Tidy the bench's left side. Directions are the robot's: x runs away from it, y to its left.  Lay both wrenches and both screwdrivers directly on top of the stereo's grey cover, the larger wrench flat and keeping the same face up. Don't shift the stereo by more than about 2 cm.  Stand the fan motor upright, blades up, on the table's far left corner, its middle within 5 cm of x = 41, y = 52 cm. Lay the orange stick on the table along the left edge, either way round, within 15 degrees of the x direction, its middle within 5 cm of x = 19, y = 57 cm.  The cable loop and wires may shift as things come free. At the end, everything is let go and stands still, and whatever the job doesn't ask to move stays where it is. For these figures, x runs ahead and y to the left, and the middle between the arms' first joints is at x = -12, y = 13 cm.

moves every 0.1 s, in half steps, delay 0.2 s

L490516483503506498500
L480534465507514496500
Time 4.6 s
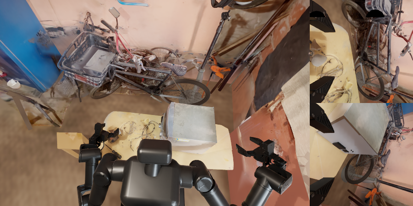C557 R639762344465559573590501543108e604753238 L415799382523560577595503469108e409779253

L461564444508516493492
L457572435509520492492
L453580428507518492489e482458455
L453576432507518492493e470466475
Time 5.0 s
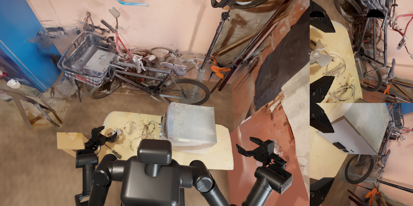C557 R639762344465559573590501543108e604753238 L412805376535553578591503458105e410775245

L461572442503514494494
L470564455502508495500
L482546471
L486536483499502498500e483492503
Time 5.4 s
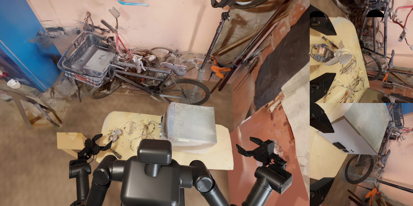C557 R639762344465559573590501543108e604753238 L404818363546546576585501447096e407770240

L495518491e482490501
L498512492
L501504497
hold
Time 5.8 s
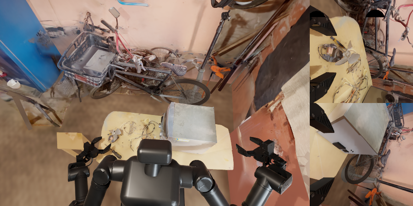C557 R639762344465559573590501543108e604753238 L402823360548546575584500446094e406769241

hold
L506520510500508500500
L510538522500516500500
L517552534500522500495
L520558539500524500495
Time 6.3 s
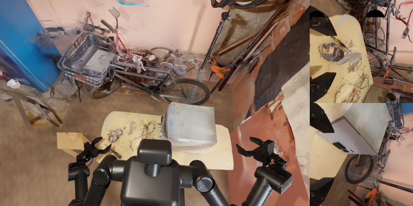C557 R639762344465559573590501543108e604753238 L403826361551546573582500443094e404771244

L514540529502516499500
L519532530502508499500
L529538536500506500500
L532528537
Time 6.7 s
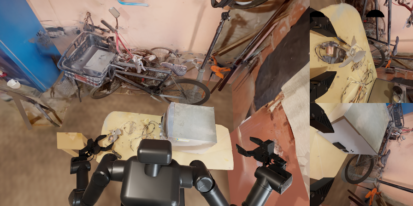C557 R639762344465559573590501543108e604753238 L406835367560545566574500433090e400776256

L523516528
L511508515500500500463
L505504504500500500463
L501502502500500500470
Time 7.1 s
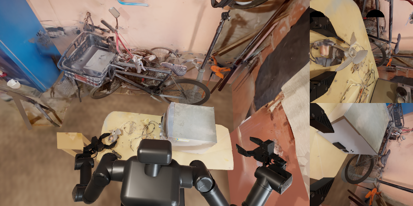C557 R639762344465559573590501543108e604753238 L411840373562545564572500431087e400779262

L503502501500500500483
L502502499500500500483
L502502499500500500482
L502484499
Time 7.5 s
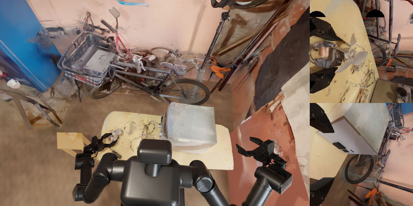C557 R639762344465559573590501543108e604753238 L411840373562545565572500431071e400779262

L500466500
L499438503
L498420505
L497442504
L499474503
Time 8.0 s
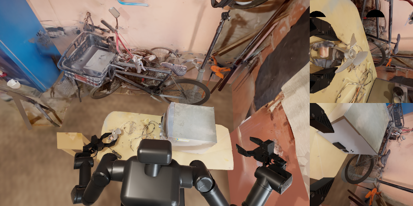C557 R639762344465559573590501543108e604753238 L412834373562546564573499431071e400777259

L499492503
L497490504
L499490503
L499490503
L499494503
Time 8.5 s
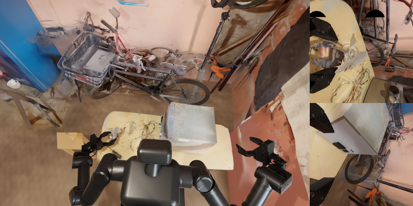C557 R639762344465559573590501543108e604753238 L412829373562546564572499431072e399776257

L499496503
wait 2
L497496531500494500490
L493494561500488500490
L495492592500484500490
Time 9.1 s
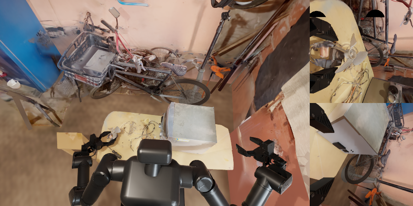C557 R639762344465559573590501543108e604753238 L411829374561545565573500432072e399776258

L493498607500480500490
L493502623502478499490
L492508633500476500490
L495522622500480500490
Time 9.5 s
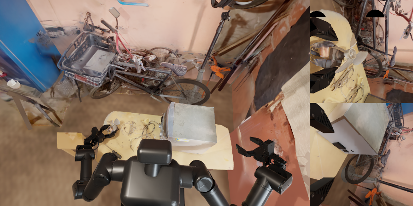C557 R639762344465559573590501543108e604753238 L409828392552546573582500442072e399780268

L498530607502484499490
L500546573499490498490
L503548554
L500542532
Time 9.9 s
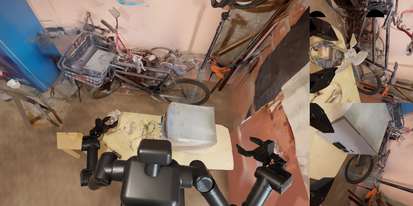C557 R639762344465559573590501543108e604753238 L407833415541545579589500454072e402784285

L503532521
L505516509
L506508503
L504504500
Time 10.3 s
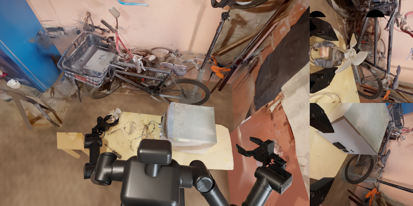C557 R639762344465559573590501543108e604753238 L406840421540545580589500455072e404785294

L504502500
L506502499
L506504499
L504502500
L504502500
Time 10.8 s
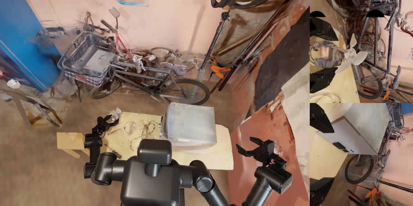C557 R639762344465559573590501543108e604753238 L406840421540545580589500455072e404785294

hold
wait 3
L500502500500498500523
L500502500500498500523
L499502498500500500520
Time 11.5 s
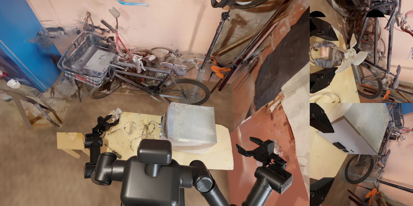C557 R639762344465559573590501543108e604753238 L407840421540545579589500455072e405785294

L496504497500500500509
L496502497
hold
hold
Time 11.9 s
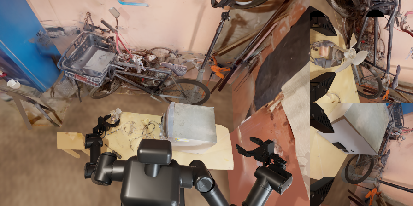C557 R639762344465559573590501543108e604753238 L407840421540545580589500455094e405785294

hold
L487484477
L476468456
L468454431497504504500
L467446417494508506500
L485462421484522512483
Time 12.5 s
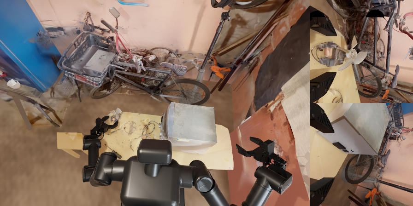C557 R639762344465559573590501543108e604753238 L404836415541546579589499455094e402784288

L505482431475534516483
L516492443473538522472
L522500446474540524480
L525502451478538522477
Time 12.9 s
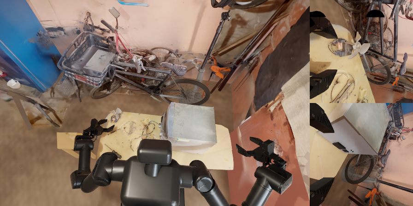C557 R639762344465559573590501543108e604753238 L402830400548559565580500440079e392777279

L521502456479534521484
L517504461483528519482
L515502469486524517489
L511504475491518512489
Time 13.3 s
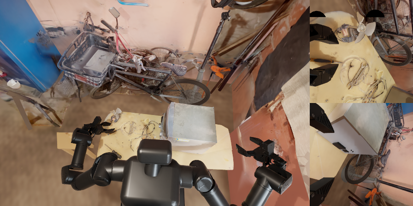C557 R639762344465559573590501543108e604753238 L405830391551575541562500422053e382768282

L511502482494514510494
L507500492498506505500
L505500497
hold
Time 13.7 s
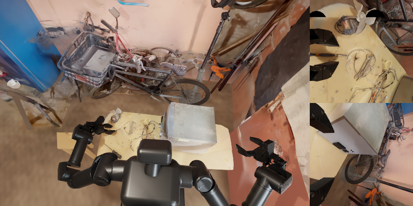C557 R639762344465559573590501543108e604753238 L407830387549582531553500415041e378764284

hold
hold
L498528497500504500487
L497554495500506500487
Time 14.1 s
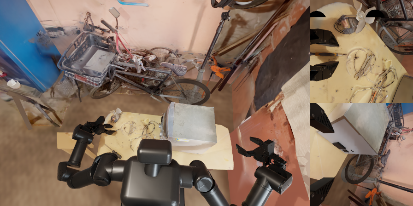C557 R639762344465559573590501543108e604753238 L407830386548582531553501415041e378764284

L499554494497504499490
L501536497
L498520501
L500514500
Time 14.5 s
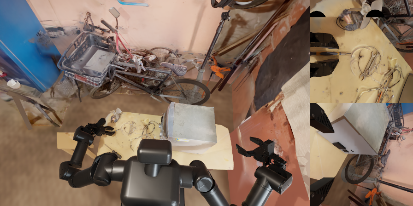C557 R639762344465559573590501543108e604753238 L407838385549582529550500414029e379765285

L499506503
L501504502
L501502502500500500472
L500502500500500500472
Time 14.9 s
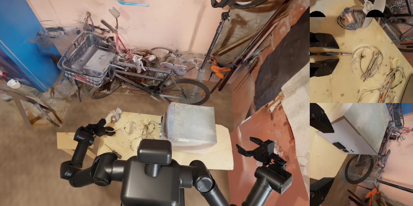C557 R639762344465559573590501543108e604753238 L407841385549582529550500413028e380766286

L500500500500500500480
L500500500500500500490
L500500500500500500490
L500500500500500500490
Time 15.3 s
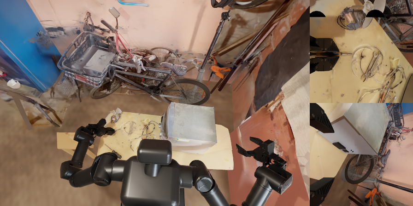C557 R639762344465559573590501543108e604753238 L407841385549582529550500413011e380766286

L500482500
L500466500
L501440502
L500426500
L501450502
L500482500
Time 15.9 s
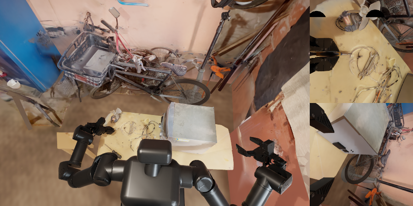C557 R639762344465559573590501543108e604753238 L407833385549582529551500414011e378764285

hold
hold
hold
hold
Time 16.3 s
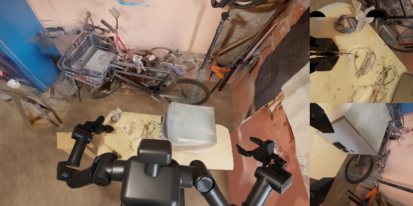C557 R639762344465559573590501543108e604753238 L407829386549582529550500414011e377762285

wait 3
L522480499500502500490
L545460498500506500490
L568438499501510502490
L579428497501512502490
L595414497503516501490
L601410496503516501490
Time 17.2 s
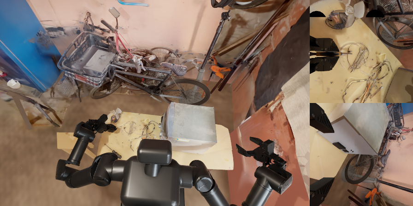C557 R639762344465559573590501543108e604753238 L416821385550583526547500412011e376761286

L605406496503516501490
L605404496501516502490
L605404496502516503490
L605402499504518503490
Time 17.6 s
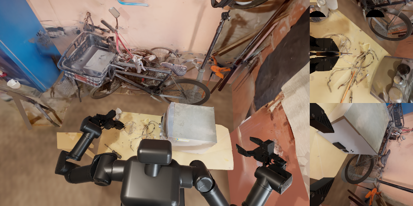C557 R639762344465559573590501543108e604753238 L436803383552583521538499408011e375758294

L606402498503518501490
L605402499503516501490
L606402498505516502490
L606402498505518502490
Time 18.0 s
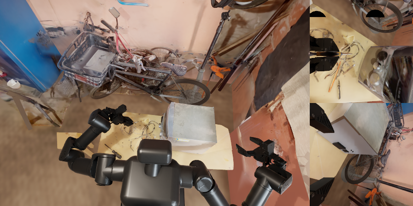C557 R639762344465559573590501543108e604753238 L456785382553584515528499404011e378753313

L607404499504518503490
L606406500504516503490
L612416499504514503490
L623410502504514503490e564352593
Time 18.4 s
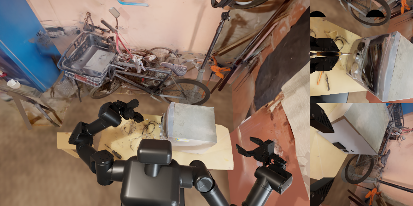C557 R639762344465559573590501543108e604753238 L477767380553584509517500401011e389744335

L648410497504518503490e597364595
L654418501506518503490e621386586
L640452504505514504490
L631482500502512503490
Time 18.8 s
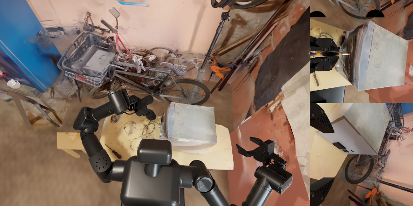C557 R639762344465559573590501543108e604753238 L501754379554584504506500400011e402725351

L632494495501514502490
L632496495501514502490e607452518
L615510497499510503490e592456508
L599520502502508503490
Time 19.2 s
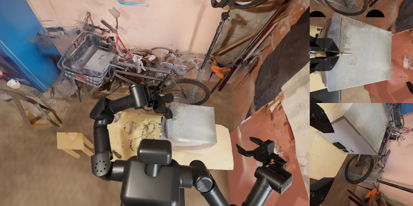C557 R639762344465559573590501543108e604753238 L529749377553585499495502400011e425715360

L568540503
L547550501
L524544502e513502499
L518532499e504490500
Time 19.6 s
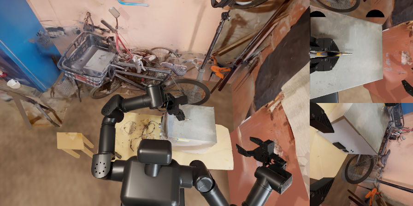C557 R639762344465559573590501543108e604753238 L547754377552586497490502401011e440711361

L507512508
L501504506
hold
hold
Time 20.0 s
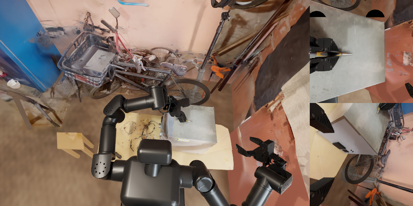C557 R639762344465559573590501543108e604753238 L549759377551586496490502401011e442711361

hold
L501500502500500500515
L501500502500500500515
L500500500500500500513
L500500500500500500506
hold
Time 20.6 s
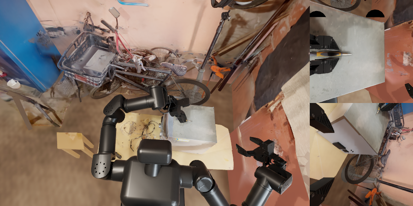C557 R639762344465559573590501543108e604753238 L550759377551586497490502400022e442711361

hold
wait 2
L489474501
L478446501
L443438513502488499500
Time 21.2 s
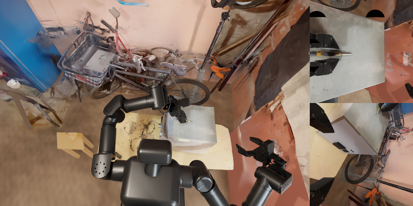C557 R639762344465559573590501543108e604753238 L549759377551586496490502401025e441711361

L417450519502476499500
L390474525501466497500e408512495
L378490523500462496500e396524490
L366506534501456497505
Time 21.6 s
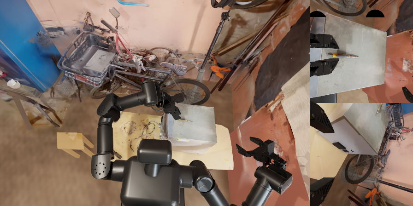C557 R639762344465559573590501543108e604753238 L536749379551586503502502400025e432708360

L370514529500456496505
L373538532499454498506
L376560528500452500500e370510435
L393588521500452500505e387528433
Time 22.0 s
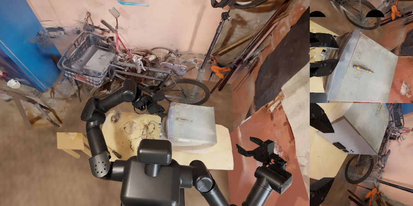C557 R639762344465559573590501543108e604753238 L511750385551584519532502405029e409713355

L404602517500454500500
L419618507497458499500
L424624508497460499500
L429626508497460499500
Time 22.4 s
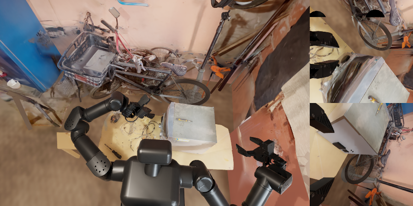C557 R639762344465559573590501543108e604753238 L490766391542583537563502422034e388719342

L430624507497458499500
L431626504497458499506
L431626504497458499506e477558446
L429626503497458499506e484558452
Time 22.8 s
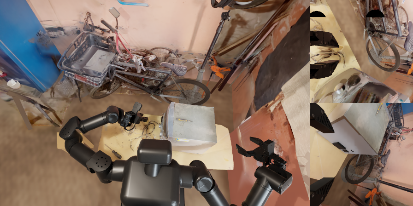C557 R639762344465559573590501543108e604753238 L475789396530582549584502445035e379731331

L430624505496458497500
L430614507497462499500
L430608505498468501500
L437586506498478501500
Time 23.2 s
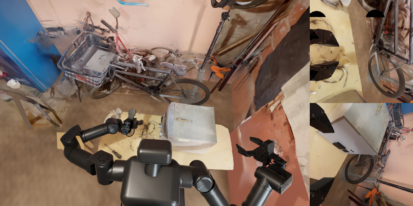C557 R639762344465559573590501543108e604753238 L462812399516581556596500472041e376740322

L443570505498486501500
L451546507498492501500
L460536502
L477516504
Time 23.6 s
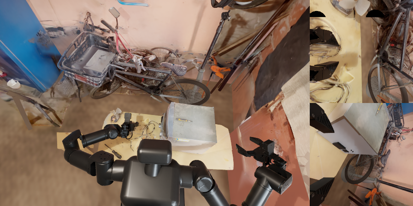C557 R639762344465559573590501543108e604753238 L451827401508582557599500486041e375745319

L488508500e500508491
L497502499e501508493
hold
hold
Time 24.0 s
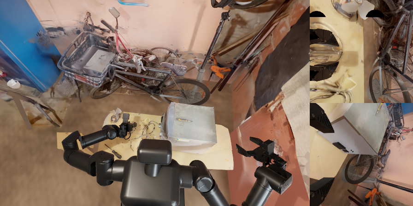C557 R639762344465559573590501543108e604753238 L447831401508582557599500487041e375745317

hold
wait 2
L499516498500500500487
L499530498500500500487
L500538496500500500476
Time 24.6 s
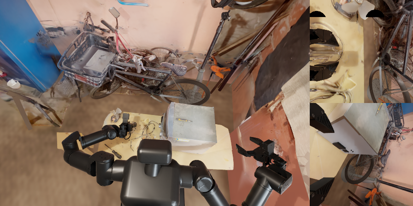C557 R639762344465559573590501543108e604753238 L447831402507582557599500487040e375746317

L500538496500500500483
L500536496499500498488
L501532497
L501522497
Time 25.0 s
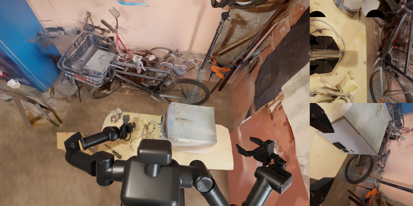C557 R639762344465559573590501543108e604753238 L447837402507582557599500487018e376748317

L503514496
L500512496
L499512494
L498510492497500502485
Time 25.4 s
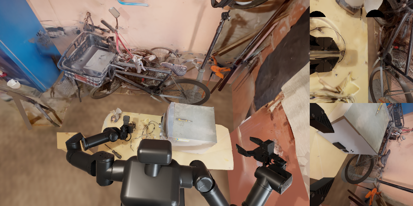C557 R639762344465559573590501543108e604753238 L447840402508581558599500487015e377750317

L497510490497500502485
L501510490496500500491
L501510490497500499494
L501510490498500501494
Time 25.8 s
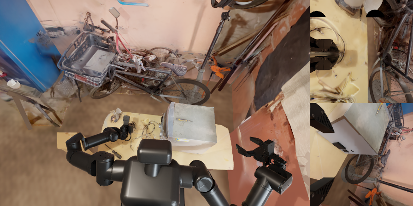C557 R639762344465559573590501543108e604753238 L447840403507581558599500488007e378750317

L501510490498502501494
L500504488485502502494
L499500487472500504494
L495494475480500505493
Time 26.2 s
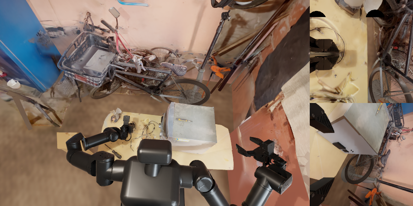C557 R639762344465559573590501543108e604753238 L447840402507582557599500488007e378750318

L496490468492502502493
L496476468502500499494
L498464476506500499494
L500446484512500498494
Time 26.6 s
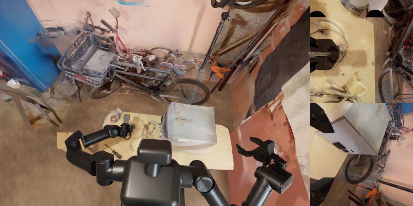C557 R639762344465559573590501543108e604753238 L446839397506588547599500487007e377747319

L502434495515500498494
L503456498511500499494
L503482501e496502489
L500494500
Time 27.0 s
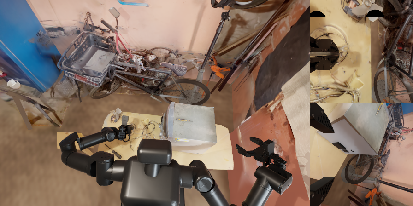C557 R639762344465559573590501543108e604753238 L446830394506584553599500488007e373744314

L501494502
L502494503
L501496502
L501496502
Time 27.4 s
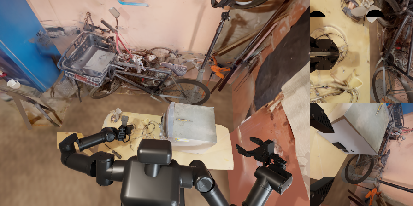C557 R639762344465559573590501543108e604753238 L446829394506584554599500488007e372744313

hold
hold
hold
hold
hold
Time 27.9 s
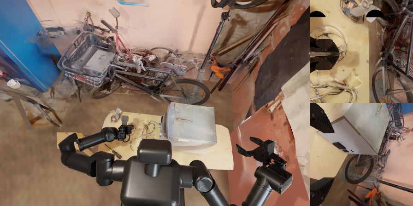C557 R639762344465559573590501543108e604753238 L446829394507584554599500487007e372743313

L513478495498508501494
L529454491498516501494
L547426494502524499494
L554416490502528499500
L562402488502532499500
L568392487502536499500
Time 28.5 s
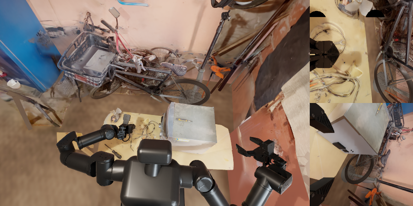C557 R639762344465559573590501543108e604753238 L452820391513585552597501475000e372741314

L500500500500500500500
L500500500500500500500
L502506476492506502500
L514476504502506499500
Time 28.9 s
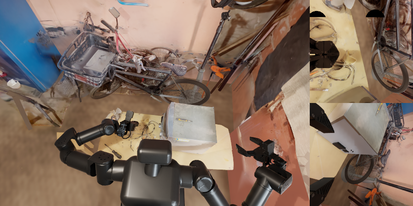C557 R639762344465559573590501543108e604753238 L459809390519584550593501463000e372737317

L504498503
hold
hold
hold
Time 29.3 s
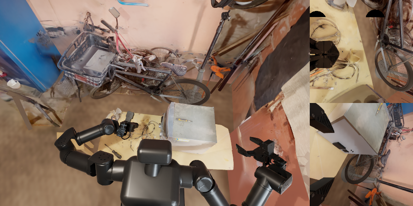C557 R639762344465559573590501543108e604753238 L460808388520585548592501460000e372737317

L488522502502490499514
L474544503503478498514
L461572496503470498531
L460582495503468498523
L461582492502472499526
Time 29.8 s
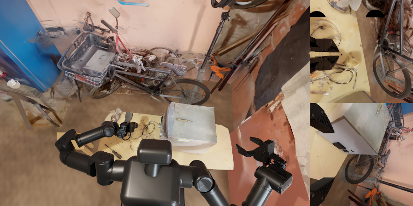C557 R639762344465559573590501543108e604753238 L457812391516583553596500471013e372739315

L468576493500478500516
L478560494500488500511
L485546494500494500505
L494524497
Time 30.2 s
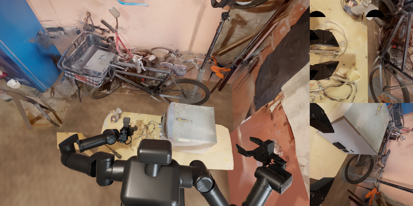C557 R639762344465559573590501543108e604753238 L450826391507581558599500488040e372744312

L500510496
hold
hold
hold
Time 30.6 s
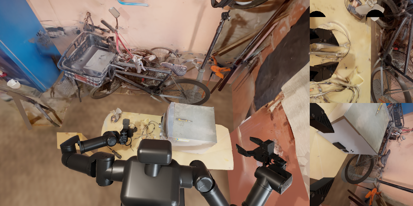C557 R639762344465559573590501543108e604753238 L449831390506581558600500490043e373746311

L499516494497504499486
L499532489497506499486
L495540487498506501477
L497540486498506501483
L497534490498502501489
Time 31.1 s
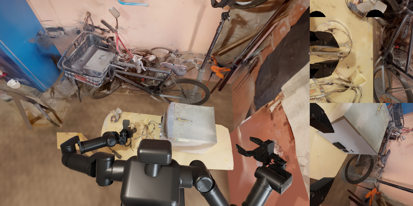C557 R639762344465559573590501543108e604753238 L449834389508582557599500487031e373747311

L498530497
L499520498
L499514498
L499510498
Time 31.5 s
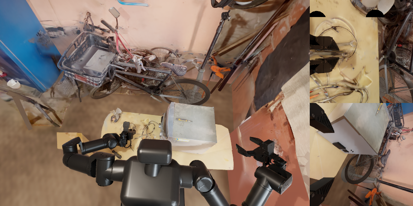C557 R639762344465559573590501543108e604753238 L448840388508582557599500486018e374749311

L496508497
L495508496498500501482
L494508494498500501482
L493508495498500501489
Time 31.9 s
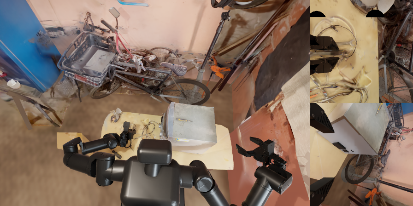C557 R639762344465559573590501543108e604753238 L449841389509582557599499485015e374750311

L494508494498500501493
L494508494498500501493
L494506494498500501493
L494488494
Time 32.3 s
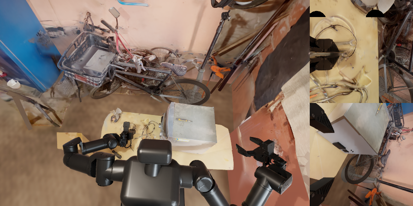C557 R639762344465559573590501543108e604753238 L449841389509582557599499485008e374749311

L494472494
L500444500
L506418510
L507440512
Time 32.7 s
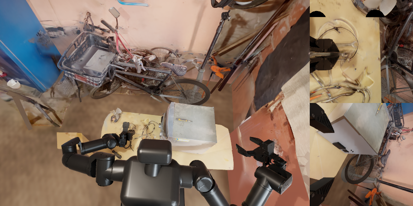C557 R639762344465559573590501543108e604753238 L447839386508583555599500486008e373747310

L506472510
L505490504
L503492505
L503492505
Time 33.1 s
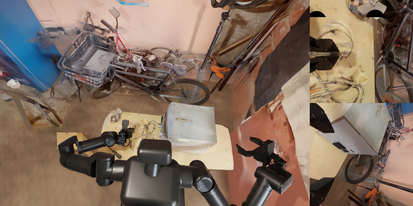C557 R639762344465559573590501543108e604753238 L448831387508583556599500485008e371744310

L502494503
L502494503
L501496502
hold
hold
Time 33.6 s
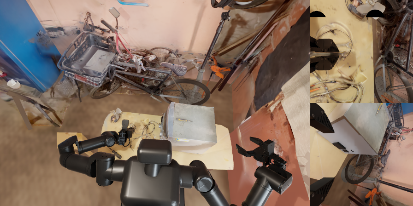C557 R639762344465559573590501543108e604753238 L448830388508582556599500485008e371744310

hold
L516476496500508500493
L533450493500518500493
L549420493500526500493
L555406492501530502493
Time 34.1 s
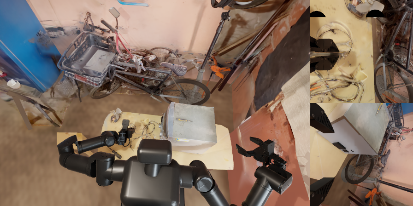C557 R639762344465559573590501543108e604753238 L450827387511583555598500481008e371742310

L565388493503536501493
L570380493503538501493
L573374496503538501493
L575374495503540501493
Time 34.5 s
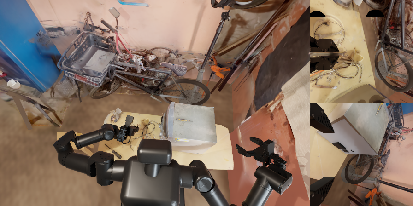C557 R639762344465559573590501543108e604753238 L462809383522584550591500460008e371737315

L571374497505540502493e537496566
L568376499505538502493e547494575
L573376496503538501493
L574378497503538501493
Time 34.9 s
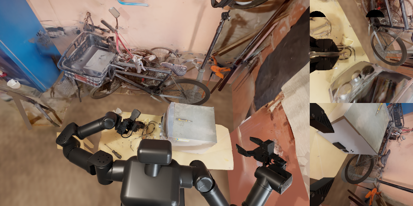C557 R639762344465559573590501543108e604753238 L477786379535585541576500435008e377734326

L582388495503540501493
L589398491503540501493
L605416487501542502493
L615434484502542503493
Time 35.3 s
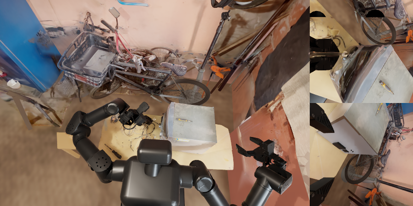C557 R639762344465559573590501543108e604753238 L493763376545585529554501416008e391727344

L626458480502542503493
L629476480501540502493e636472545
L631488477498540501493e625466531
L630492478501538502493
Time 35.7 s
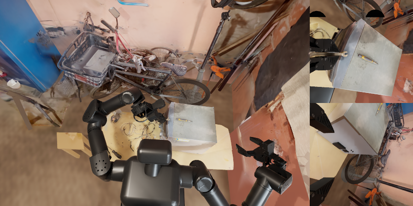C557 R639762344465559573590501543108e604753238 L517751372550585515525502403008e415718357

L615506477501532502493
L602518477501526502493
L570538486498514501493
L546552488498506501493e520496498
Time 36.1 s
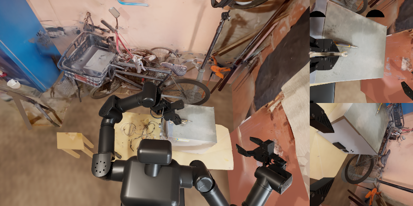C557 R639762344465559573590501543108e604753238 L542751368552585503500503400008e437714361

L524548498e502488499
L511536503
L503518505
L501508502
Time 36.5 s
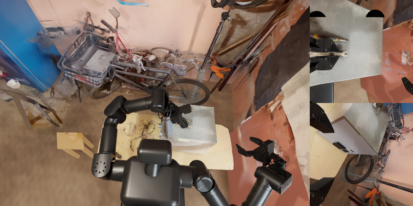C557 R639762344465559573590501543108e604753238 L551759366552585499495502400008e443713361

L501506502
L501506502
L501506502
L498504501
L498504501
L498504501
L498504501
L498504501
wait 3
L498504501501500502515
L498504501501500502516
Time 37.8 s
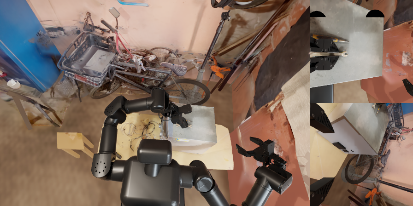C557 R639762344465559573590501543108e604753238 L551760366552585500496502400008e443713361

L498502501500500500513
L499500494498500501506
L499500494
L497500495
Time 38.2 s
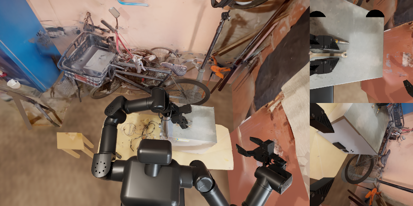C557 R639762344465559573590501543108e604753238 L552760367552585501496503400021e443713361

L498500497
hold
L489474497
L478450498
L452436513503490496500
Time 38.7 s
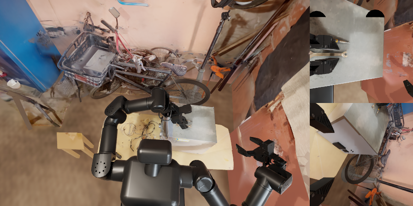C557 R639762344465559573590501543108e604753238 L551760366551586500496502400022e442713361

L429436521504480495500e426458495
L404458529503470496500e391464490
L386478539505462497500
L376496537503458496500
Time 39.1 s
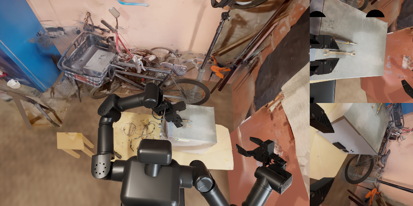C557 R639762344465559573590501543108e604753238 L539751367551586503505501400022e432708360

L376498533503458496500
L378514532503456498506e372498443
L381528530503456498506e380512437
L388552526502456499507
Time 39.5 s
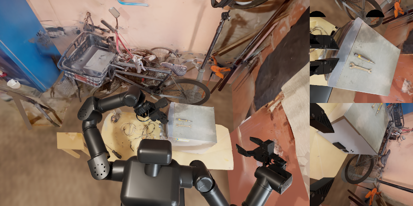C557 R639762344465559573590501543108e604753238 L514751373549585519534501406023e407707353

L399568525501454497500
L414588518501456497500
L423598518501458497500
L430604514501460497500
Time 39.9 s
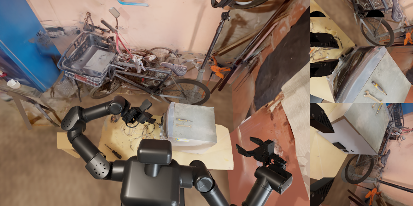C557 R639762344465559573590501543108e604753238 L492763380541584535563502422030e386713341

L430606514501460497500
L432606513499460498505
L430606514499460498505e473556448
L431606516499458498506e480554452
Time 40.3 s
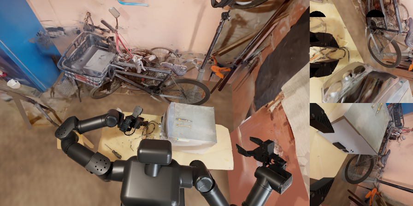C557 R639762344465559573590501543108e604753238 L477784384530583547582502443031e376724329

L428608515499458498500
L429608517501458497500
L425610517499458498500
L428600515500464500500
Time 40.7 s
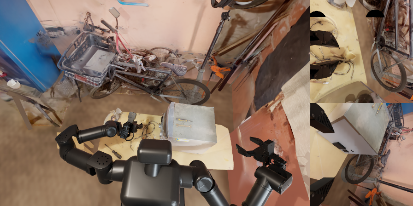C557 R639762344465559573590501543108e604753238 L464805388517582554595500469036e373734320

L430588519500468500500
L440568515500478500500
L445552517501486502500
L457532517503492501500
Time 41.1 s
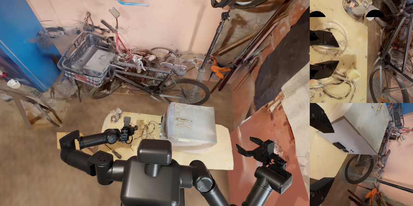C557 R639762344465559573590501543108e604753238 L450825391505583556600500492037e373740317

L461522517e496506484
L476508514
L486496512
L495490512
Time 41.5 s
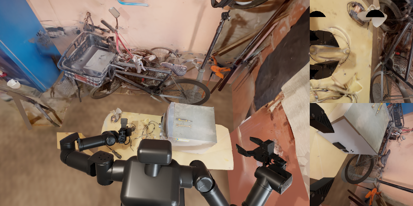C557 R639762344465559573590501543108e604753238 L443832392503583556600500496037e372741315

L495490512
L496490509
L496490509
L498494508
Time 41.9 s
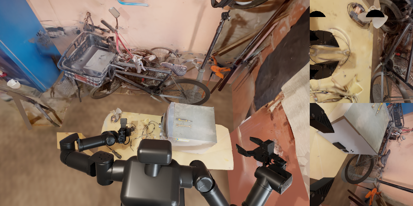C557 R639762344465559573590501543108e604753238 L443833392502583556600500496037e372742314

L498496505
L499496503
hold
hold
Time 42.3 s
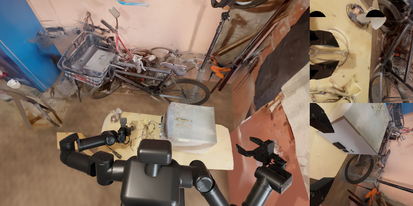C557 R639762344465559573590501543108e604753238 L442832393502582557600500497037e372742314

hold
L497526499500502500489
L493552499500506500489
L493558492496504500491
L495544491
L503526496
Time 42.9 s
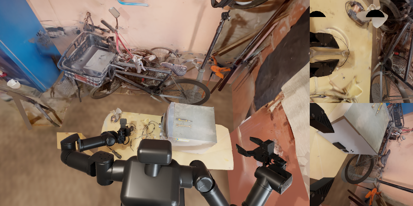C557 R639762344465559573590501543108e604753238 L441837394503582558600500494028e373743314

L502520495
L501510497
L502508495
L502506495500500500474
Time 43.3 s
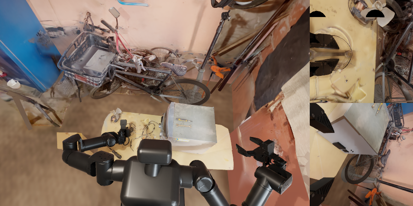C557 R639762344465559573590501543108e604753238 L441841394503582557600500495026e374745315

L502506495500500500474
L502506495498502501482
L502508495498502501490
L502506495498500501490
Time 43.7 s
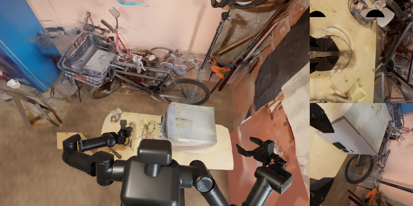C557 R639762344465559573590501543108e604753238 L441841394503582558600500495011e374745315

L502506495497500499490
L501500497511500499490
L502492499522500499490
L500494496515500498490
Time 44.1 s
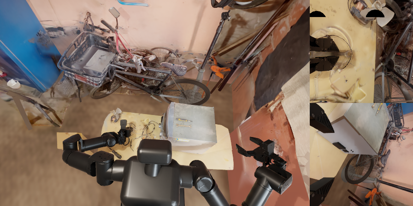C557 R639762344465559573590501543108e604753238 L441841394503581559600500494011e374745315

L499496498506500499490
L499480510498500501490
L500466516494500501490
L500440525493500499490
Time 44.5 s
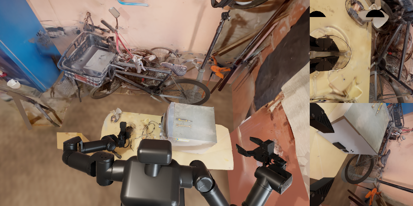C557 R639762344465559573590501543108e604753238 L441840394504576565600500494011e373746313

L500430521490500499490
L502450515
L502474512
L499496503
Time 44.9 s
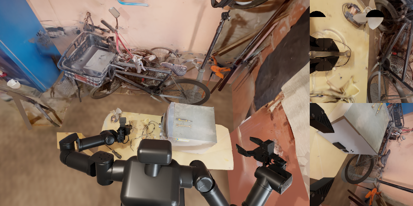C557 R639762344465559573590501543108e604753238 L441831396504580559600500494011e372741314

L499496503
L499496503
hold
hold
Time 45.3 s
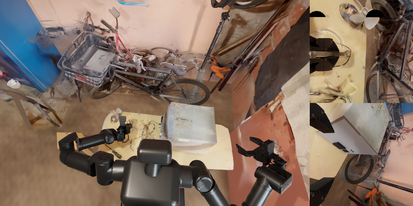C557 R639762344465559573590501543108e604753238 L442829397504580560600500494011e372741314

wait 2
L498516501498500501490
L499534503
L500548500496500500490
L502550495
L500536496
L501528497496500500490
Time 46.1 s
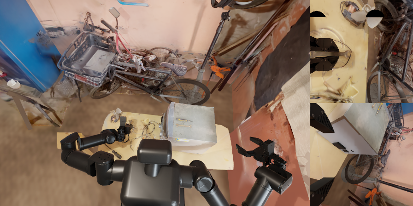C557 R639762344465559573590501543108e604753238 L441835398504581559600500494011e373743315

L501526502
L501518502
L501510506
L503506510
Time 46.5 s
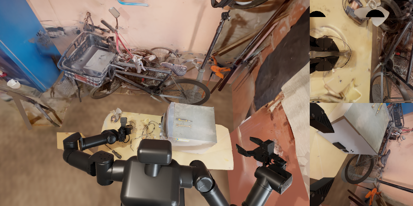C557 R639762344465559573590501543108e604753238 L441839398503582557600500495011e375745317

L502506512
L501502511
L500502509
L504502511
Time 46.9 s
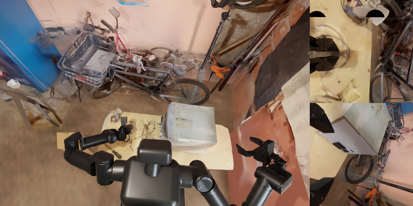C557 R639762344465559573590501543108e604753238 L441841400503582557600500495011e375746318

L503502514
L502502508
hold
hold
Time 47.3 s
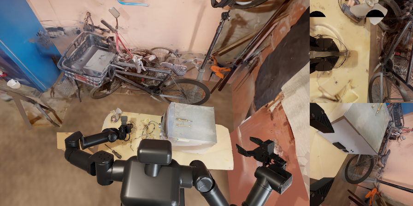C557 R639762344465559573590501543108e604753238 L441841402503582557600500495011e376746319

hold
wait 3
L500494500483500503490
L500486500467500502490
L499482494480502502490
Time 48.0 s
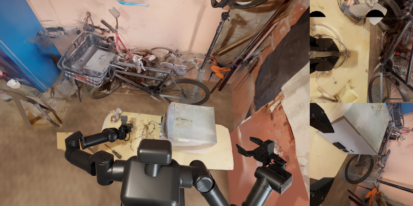C557 R639762344465559573590501543108e604753238 L442841402503584555600500495011e376746319

L496488484
L496498463
L497500458
L497486465504500500490
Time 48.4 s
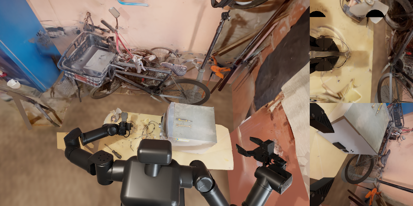C557 R639762344465559573590501543108e604753238 L442838399503589545600500494011e376743321

L496472472507500501490
L498454480513500499490
L502440487518500499490
L501462490511500499490
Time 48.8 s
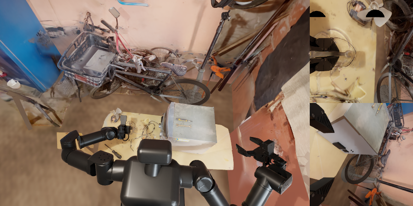C557 R639762344465559573590501543108e604753238 L441834394503587549600500494011e373741317

L503488494
hold
hold
hold
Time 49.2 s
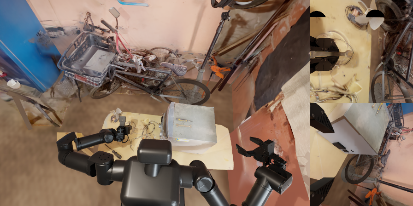C557 R639762344465559573590501543108e604753238 L441828392504584554600500494011e370738313

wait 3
L515476494500508500490
L530454488500516500490
L547426485500524500490
L555414483500530500490
L565398482502534499490
L571388479503536501490
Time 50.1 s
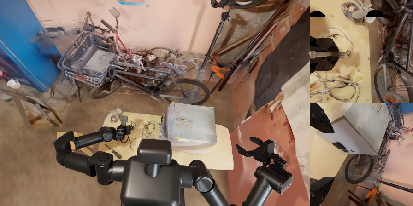C557 R639762344465559573590501543108e604753238 L448819388510585552598500481011e369735313

L573384479503538501490
L574382481504540500490
L574382481504540500490
L574382481504540500490e529492555
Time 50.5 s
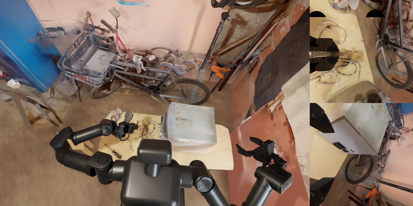C557 R639762344465559573590501543108e604753238 L461799382522586547590500456011e370729317

L573384482504538500490e536492565
L573384482502536499490
L578390479502538499490
L583396481504540500490
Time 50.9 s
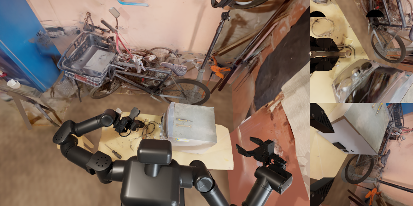C557 R639762344465559573590501543108e604753238 L476777376535586538574500433011e376726328

L594410475503542501490
L603422472503542501490
L612444467501542502490
L617458464501542502490
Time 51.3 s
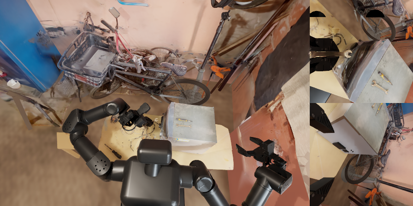C557 R639762344465559573590501543108e604753238 L494758370544585528551501414011e390719344

L624478463500540500490
L625488465500538500490
L624496463498538501490
L623498461498538501490e632492522
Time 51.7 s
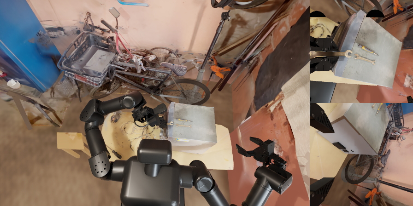C557 R639762344465559573590501543108e604753238 L518751363550585514523503403011e413714357

L608510467497530499490e608500508
L591520474500522500490
L563536481498512501490
L543544483497506499490
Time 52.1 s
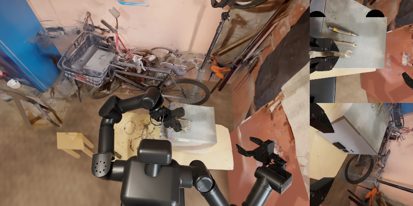C557 R639762344465559573590501543108e604753238 L541752357552586503500503400011e437715361

L522538494e502500499
L515528489e489480501
L502514503
L497510502
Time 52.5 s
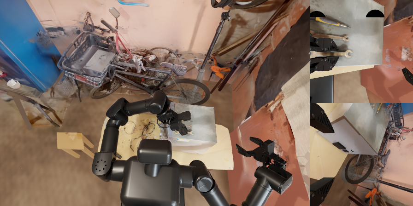C557 R639762344465559573590501543108e604753238 L550759354553585499496501400011e444719361

L497506502
L496506500
L496506500
L497506502
L497506502
L498504501
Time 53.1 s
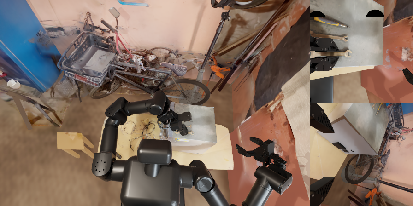C557 R639762344465559573590501543108e604753238 L550760354552585500496502400011e443718361

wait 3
L498502501501500502516
L498502501501500502516
L499502498500500500513
L501502493498502501505
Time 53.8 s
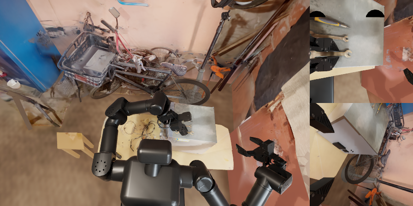C557 R639762344465559573590501543108e604753238 L550760355552585500496503400016e444717361

L501502493
L500502491
L500500491
L489474492
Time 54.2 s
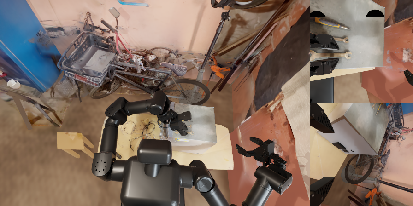C557 R639762344465559573590501543108e604753238 L550760355552586501496503400024e443717361

L477446492
L450434496503502496500
L424440495503506494500e410452495
L393464489504510495506e381474489
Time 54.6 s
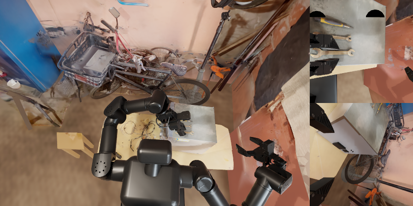C557 R639762344465559573590501543108e604753238 L545756354550587499495502400024e440714361

L378480486509512495506
L373494477506514494507
L374498476505514493500
L376514475505516493506e363550439
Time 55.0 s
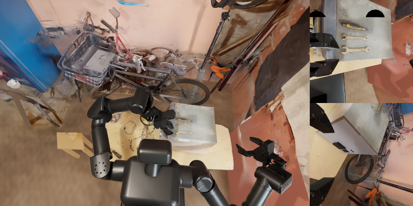C557 R639762344465559573590501543108e604753238 L522751352551586498488505401029e418712358

L378528474508516493500e343536409
L382554470507518496506
L389574470507516496500
L399592467503516498506
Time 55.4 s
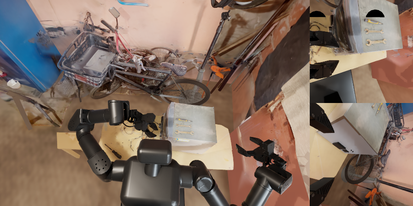C557 R639762344465559573590501543108e604753238 L496755350554584496479509403035e391721343

L406600468501516497500
L411604468499516498505
L409606469499514498500
L408604471498512497505
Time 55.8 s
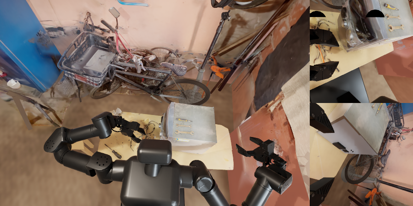C557 R639762344465559573590501543108e604753238 L476773346555583495469515406041e368723313

L409602473498512497500
L408602478498512497506
L409600480500512496505
L408600483501512497506
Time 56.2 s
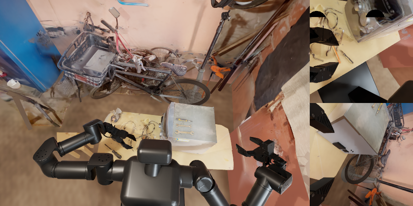C557 R639762344465559573590501543108e604753238 L458794342556582491460517410046e363718294

L407600481501512497500
L413592484501510497505
L419586486501510497500
L432568490501508497500
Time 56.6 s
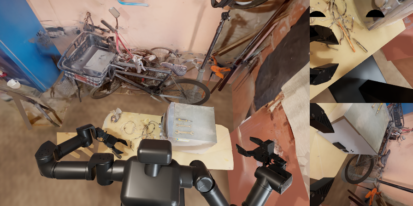C557 R639762344465559573590501543108e604753238 L439814338557581487453519414052e362719292

L441554492
L457534497
L469524497
L488510500
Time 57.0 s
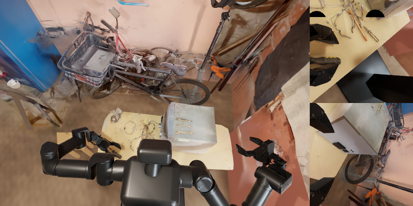C557 R639762344465559573590501543108e604753238 L425827336557581485450520416055e363723295

hold
L505494502
L505494502
L505496502
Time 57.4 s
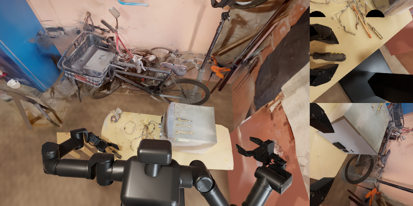C557 R639762344465559573590501543108e604753238 L422830336557581485450519416055e363724296

L504496503
L502498503
hold
hold
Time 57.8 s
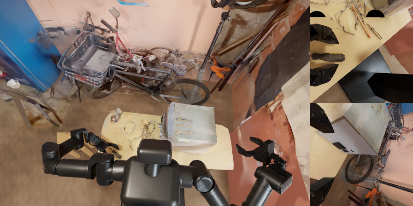C557 R639762344465559573590501543108e604753238 L422830336557581485449520416055e363725296

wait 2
L499514498501506497496
L499528494501510497500
L497536495500510500492
L496534493498510501493
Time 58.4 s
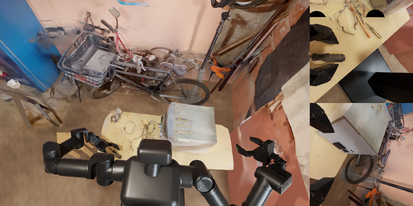C557 R639762344465559573590501543108e604753238 L422831336558580484447521418054e364726298

L498530497498506501495
L498528497
L498520497
L498514497
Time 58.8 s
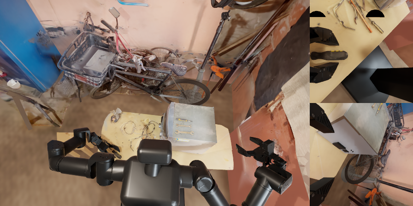C557 R639762344465559573590501543108e604753238 L422837335556580480443521421046e365731301

L499508498
L499506498
L499504498500500500464
L500502496500500500464
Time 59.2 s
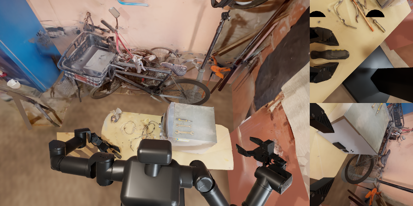C557 R639762344465559573590501543108e604753238 L422840335556580480443521421046e366733302

L500500496500500500472
L500500496500500500483
L499500498500500500483
L499500498500500500483
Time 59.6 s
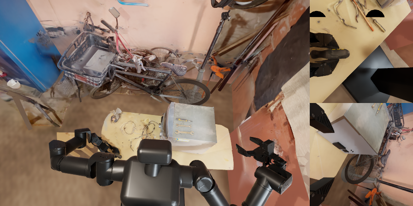C557 R639762344465559573590501543108e604753238 L422840335556580480443521421028e366733302

L499484498
L500466500
L502442503
L502426508
L502450508
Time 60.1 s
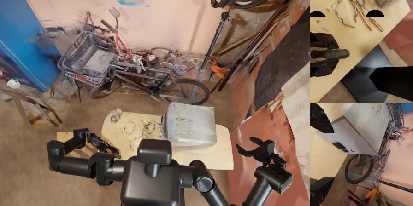C557 R639762344465559573590501543108e604753238 L422836334556580479442520421028e365730300

L505482509
L505496504
L503496505
L503496505
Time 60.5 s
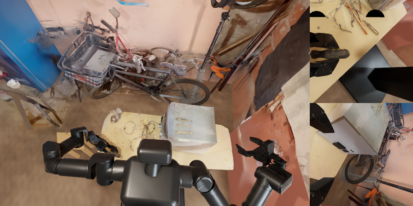C557 R639762344465559573590501543108e604753238 L422829334556580480442520421028e364726297

L503496505
L502498503
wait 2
L520478512500498500490
L540458519502496499490
L561436528503496498490
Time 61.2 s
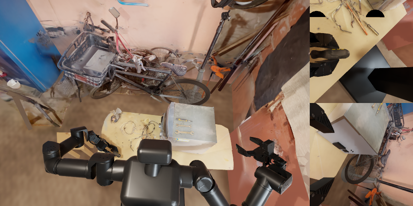C557 R639762344465559573590501543108e604753238 L422828335556580480443520421028e363725297

L569428530503496498490
L583414538505496497490
L587408541506494499490
L591402540506494499490
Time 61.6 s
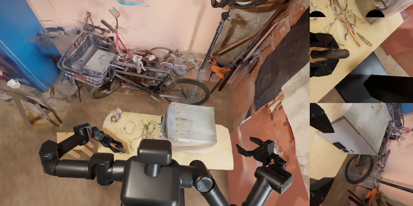C557 R639762344465559573590501543108e604753238 L435815341558580483446522418028e363722296

L590402539505494497490
L594402541505496497490
L594404541506496499490
L592402542508496498490
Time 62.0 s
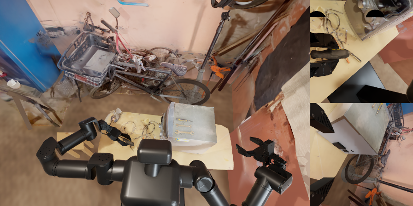C557 R639762344465559573590501543108e604753238 L452796349559580489452524416028e363721298

L592402542508496498490
L591402543508494498490
L592402542508494498490
L595406543508494498490e561540608
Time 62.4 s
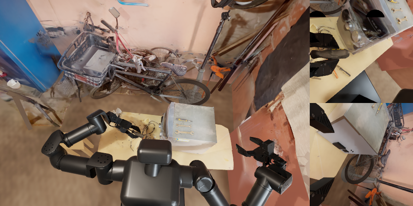C557 R639762344465559573590501543108e604753238 L471778358560580494456527414028e367725310

L601410544506494499490e580538618
L611422546504494495490
L612432549507494496490
L618448551506492499490
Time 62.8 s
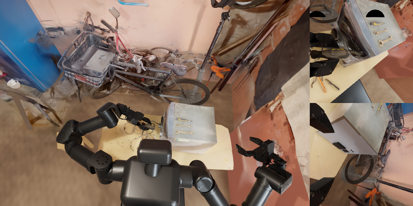C557 R639762344465559573590501543108e604753238 L491760366561579499460529413028e380731332

L623460548506492499490
L627478546504492500490
L627490546504492500490
L628496548504492500490e627496543
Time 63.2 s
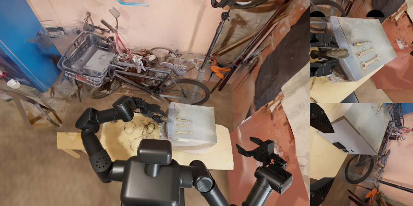C557 R639762344465559573590501543108e604753238 L515750375562578506465534412028e403729351

L626498549503492501490e628496532
L627502543502492499490
L625502547502492499490
L609514540503492501490
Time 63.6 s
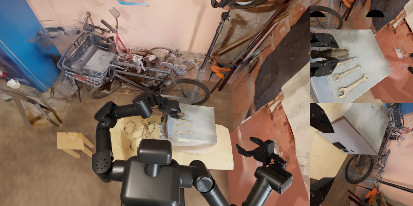C557 R639762344465559573590501543108e604753238 L542748384562578511470536412028e428727360

L597524535503492501490
L568540519
L545550511
L525548507e512502498
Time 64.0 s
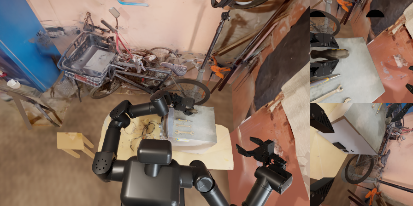C557 R639762344465559573590501543108e604753238 L563751390562577515474538411028e448725360

L514536501
L505514504
L501506502
L499504503
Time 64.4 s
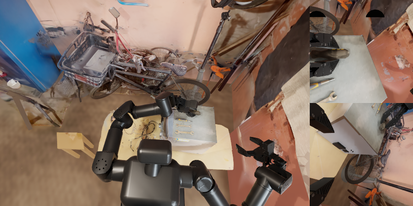C557 R639762344465559573590501543108e604753238 L568758391562577515475538411028e452725359

L501504502
L501504502
hold
hold
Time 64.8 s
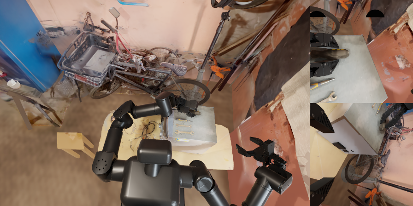C557 R639762344465559573590501543108e604753238 L568758391562577515475538411028e452725359

hold
L500502500500500500516
L500500500500500500516
L500500500500500500513
L500500500500500500505
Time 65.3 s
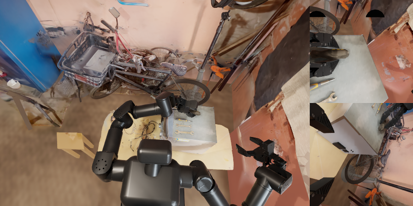C557 R639762344465559573590501543108e604753238 L568759391562577515475538411033e452725359

hold
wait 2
L486474496
L471450493
L441440492500488500500
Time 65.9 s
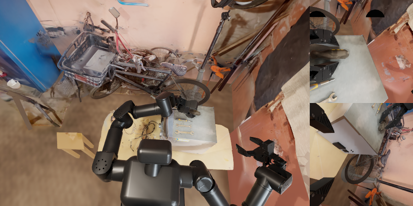C557 R639762344465559573590501543108e604753238 L568758391561577515474538411042e451724360

L416450485498476501500
L392470476496466500500
L380486471493458499500
L374496468490456499500e409444501
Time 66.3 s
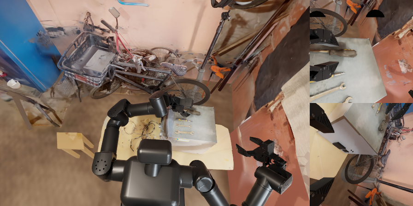C557 R639762344465559573590501543108e604753238 L554750389558579521486535408042e444721361

L350488474492448502500e390430495
L318488469489436501500e349414479
L286486462488426502500e312404459
L269498453484414500500e289414439
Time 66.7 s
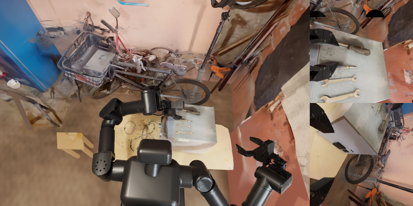C557 R639762344465559573590501543108e604753238 L540752385554580527503531405042e433718361

L255514447479402500500e280436422
L260552440477392499500e291476413
L273590435473388501500e311514409
L308634427471396502500e354552419
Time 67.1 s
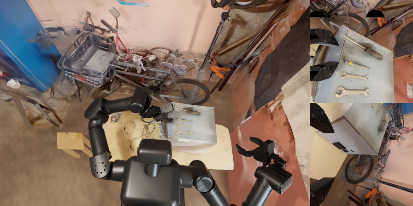C557 R639762344465559573590501543108e604753238 L522752380549579537527527408042e414712356

L357662422474414503500e402578436
L419662417479440500500
L460638428485456494500
L466632434489458492500
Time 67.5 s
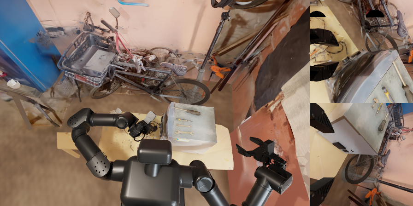C557 R639762344465559573590501543108e604753238 L493774371524583550577515438042e391721344

L466632434489456492500
L465634430486456492500
L466634432488456491500
L465624437490462494500
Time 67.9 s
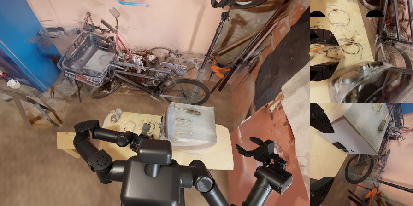C557 R639762344465559573590501543108e604753238 L486799361512584552594507466042e389740338

L459616443492468498500
L458588457497478499500
L456574458497484502500
L463548470497490502500
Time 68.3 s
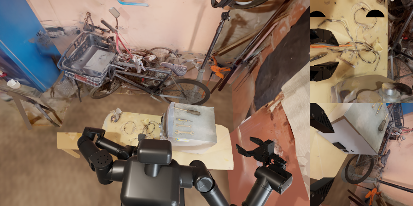C557 R639762344465559573590501543108e604753238 L479821351505586551600500491042e391750335

L468534479
L483514491e482504476
L491506496e489504485
hold
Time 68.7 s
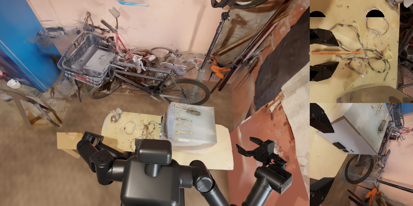C557 R639762344465559573590501543108e604753238 L473830346501587549600500496042e389755330

hold
hold
L500524500502500499479
L503552496502500499479
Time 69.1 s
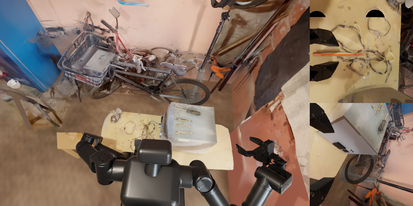C557 R639762344465559573590501543108e604753238 L472831346501587549600501497042e388756328

L499554494498500501484
L500538496498500501494
L499522498e498514485
L501514497e497512483
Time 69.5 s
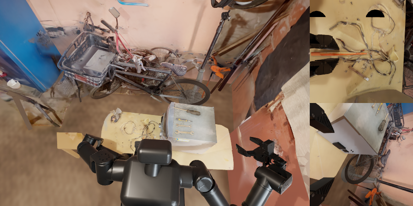C557 R639762344465559573590501543108e604753238 L473839346502587550600500497023e390758327

L500506500
L501502502
L500502500500500500478
L500500500500500500478
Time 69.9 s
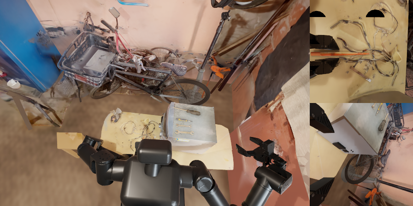C557 R639762344465559573590501543108e604753238 L473841345502587549600500497022e390760325

L500500500500500500486
L500500500500500500491
L500500500500500500491
L500500500500500500491
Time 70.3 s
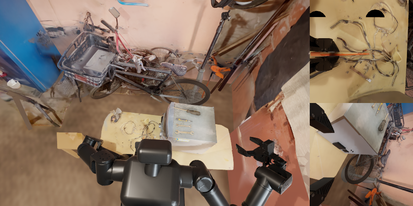C557 R639762344465559573590501543108e604753238 L473841345502587549600500497010e390760325

L500482500
L500466500
L502442503
L502428503
L504450503e485490490
L504480503e490500487
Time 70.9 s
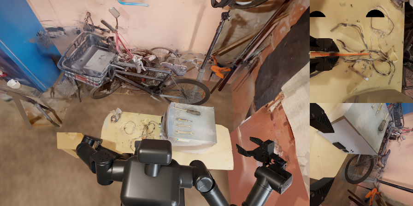C557 R639762344465559573590501543108e604753238 L472834345501587549600501497010e388758325

hold
hold
hold
hold
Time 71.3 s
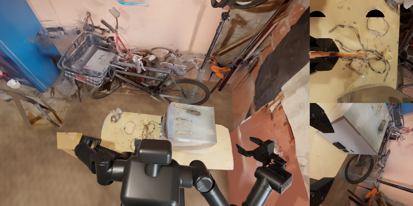C557 R639762344465559573590501543108e604753238 L473829346502587550600500497010e386757324

L471498502
L444496506
L416494513
L403494515
L384498517e420404394
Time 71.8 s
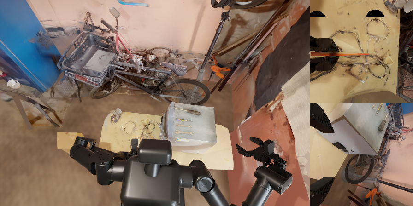C557 R639762344465559573590501543108e604753238 L465829346502587549600500497010e379751318

L373502519e432398380
L367502520501500502491
L367502520
L363504522
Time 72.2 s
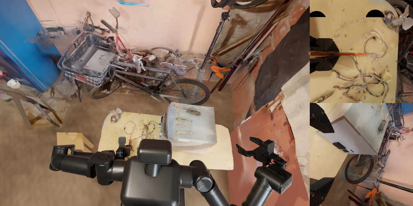C557 R639762344465559573590501543108e604753238 L443829350503587549600499495010e365732299

L362504527
L363504526
L365504525
L382518523
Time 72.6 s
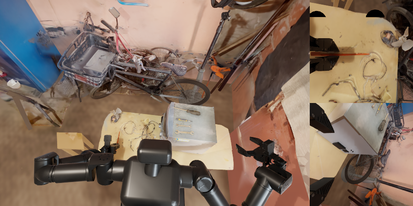C557 R639762344465559573590501543108e604753238 L417830353504587549600499495010e362716282

L399530520
L427540513
L449546508e496516530
L473538501e498514529
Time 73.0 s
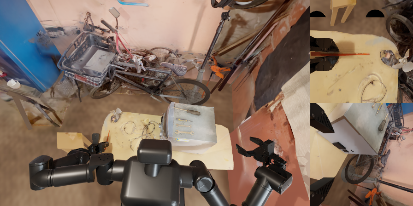C557 R639762344465559573590501543108e604753238 L396834357502587550600500496010e363712277

L481530499
L492516502
L497506499
hold
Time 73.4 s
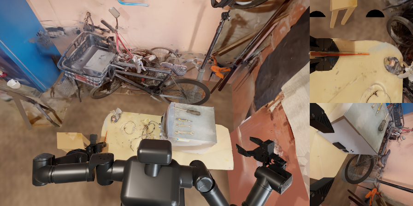C557 R639762344465559573590501543108e604753238 L390840358502587550600500496010e362714281

hold
L502502499500502500515
L502502499500502500515
L500502500500502500513
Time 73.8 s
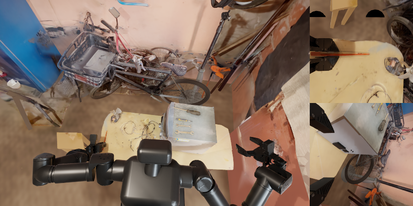C557 R639762344465559573590501543108e604753238 L390841358502587550600500496011e362715282

L500500500500500500506
hold
hold
hold
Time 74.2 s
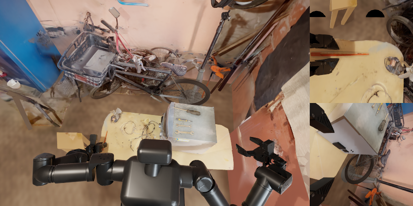C557 R639762344465559573590501543108e604753238 L390841358502587550600500495024e362714281

hold
L501474490
L499450482
L497424483
L501410486
L501414490
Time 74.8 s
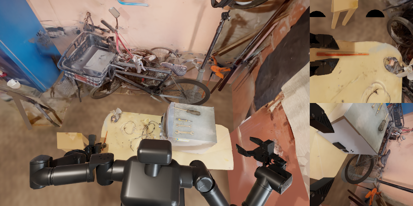C557 R639762344465559573590501543108e604753238 L389835355502587549600500496024e363709277

L501426497
L500444500
L500456500e515462487
L500476500e508476498
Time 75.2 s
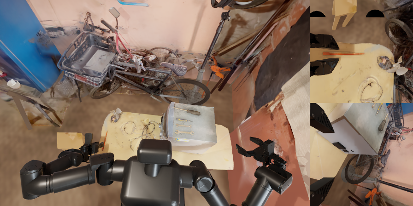C557 R639762344465559573590501543108e604753238 L390820352502587549600500496024e367698267

L500492500
hold
hold
hold
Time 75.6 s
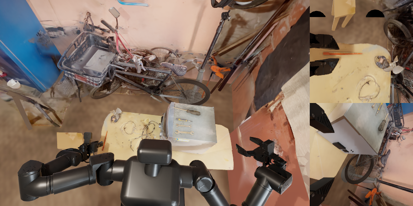C557 R639762344465559573590501543108e604753238 L390816352502587549600500495024e368694266

hold
hold
hold
hold
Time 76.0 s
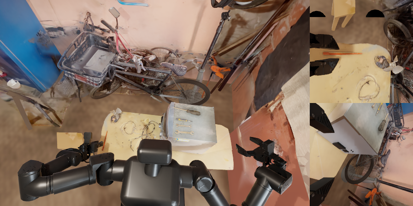C557 R639762344465559573590501543108e604753238 L390816352502587550600500495024e368694266

hold
hold
hold
hold
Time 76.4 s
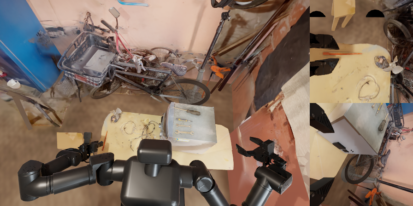C557 R639762344465559573590501543108e604753238 L390815352502587550600500495024e368694266

hold
hold
hold
hold
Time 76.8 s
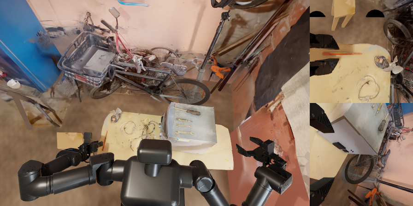C557 R639762344465559573590501543108e604753238 L390815352502587550600500495024e368694266

done
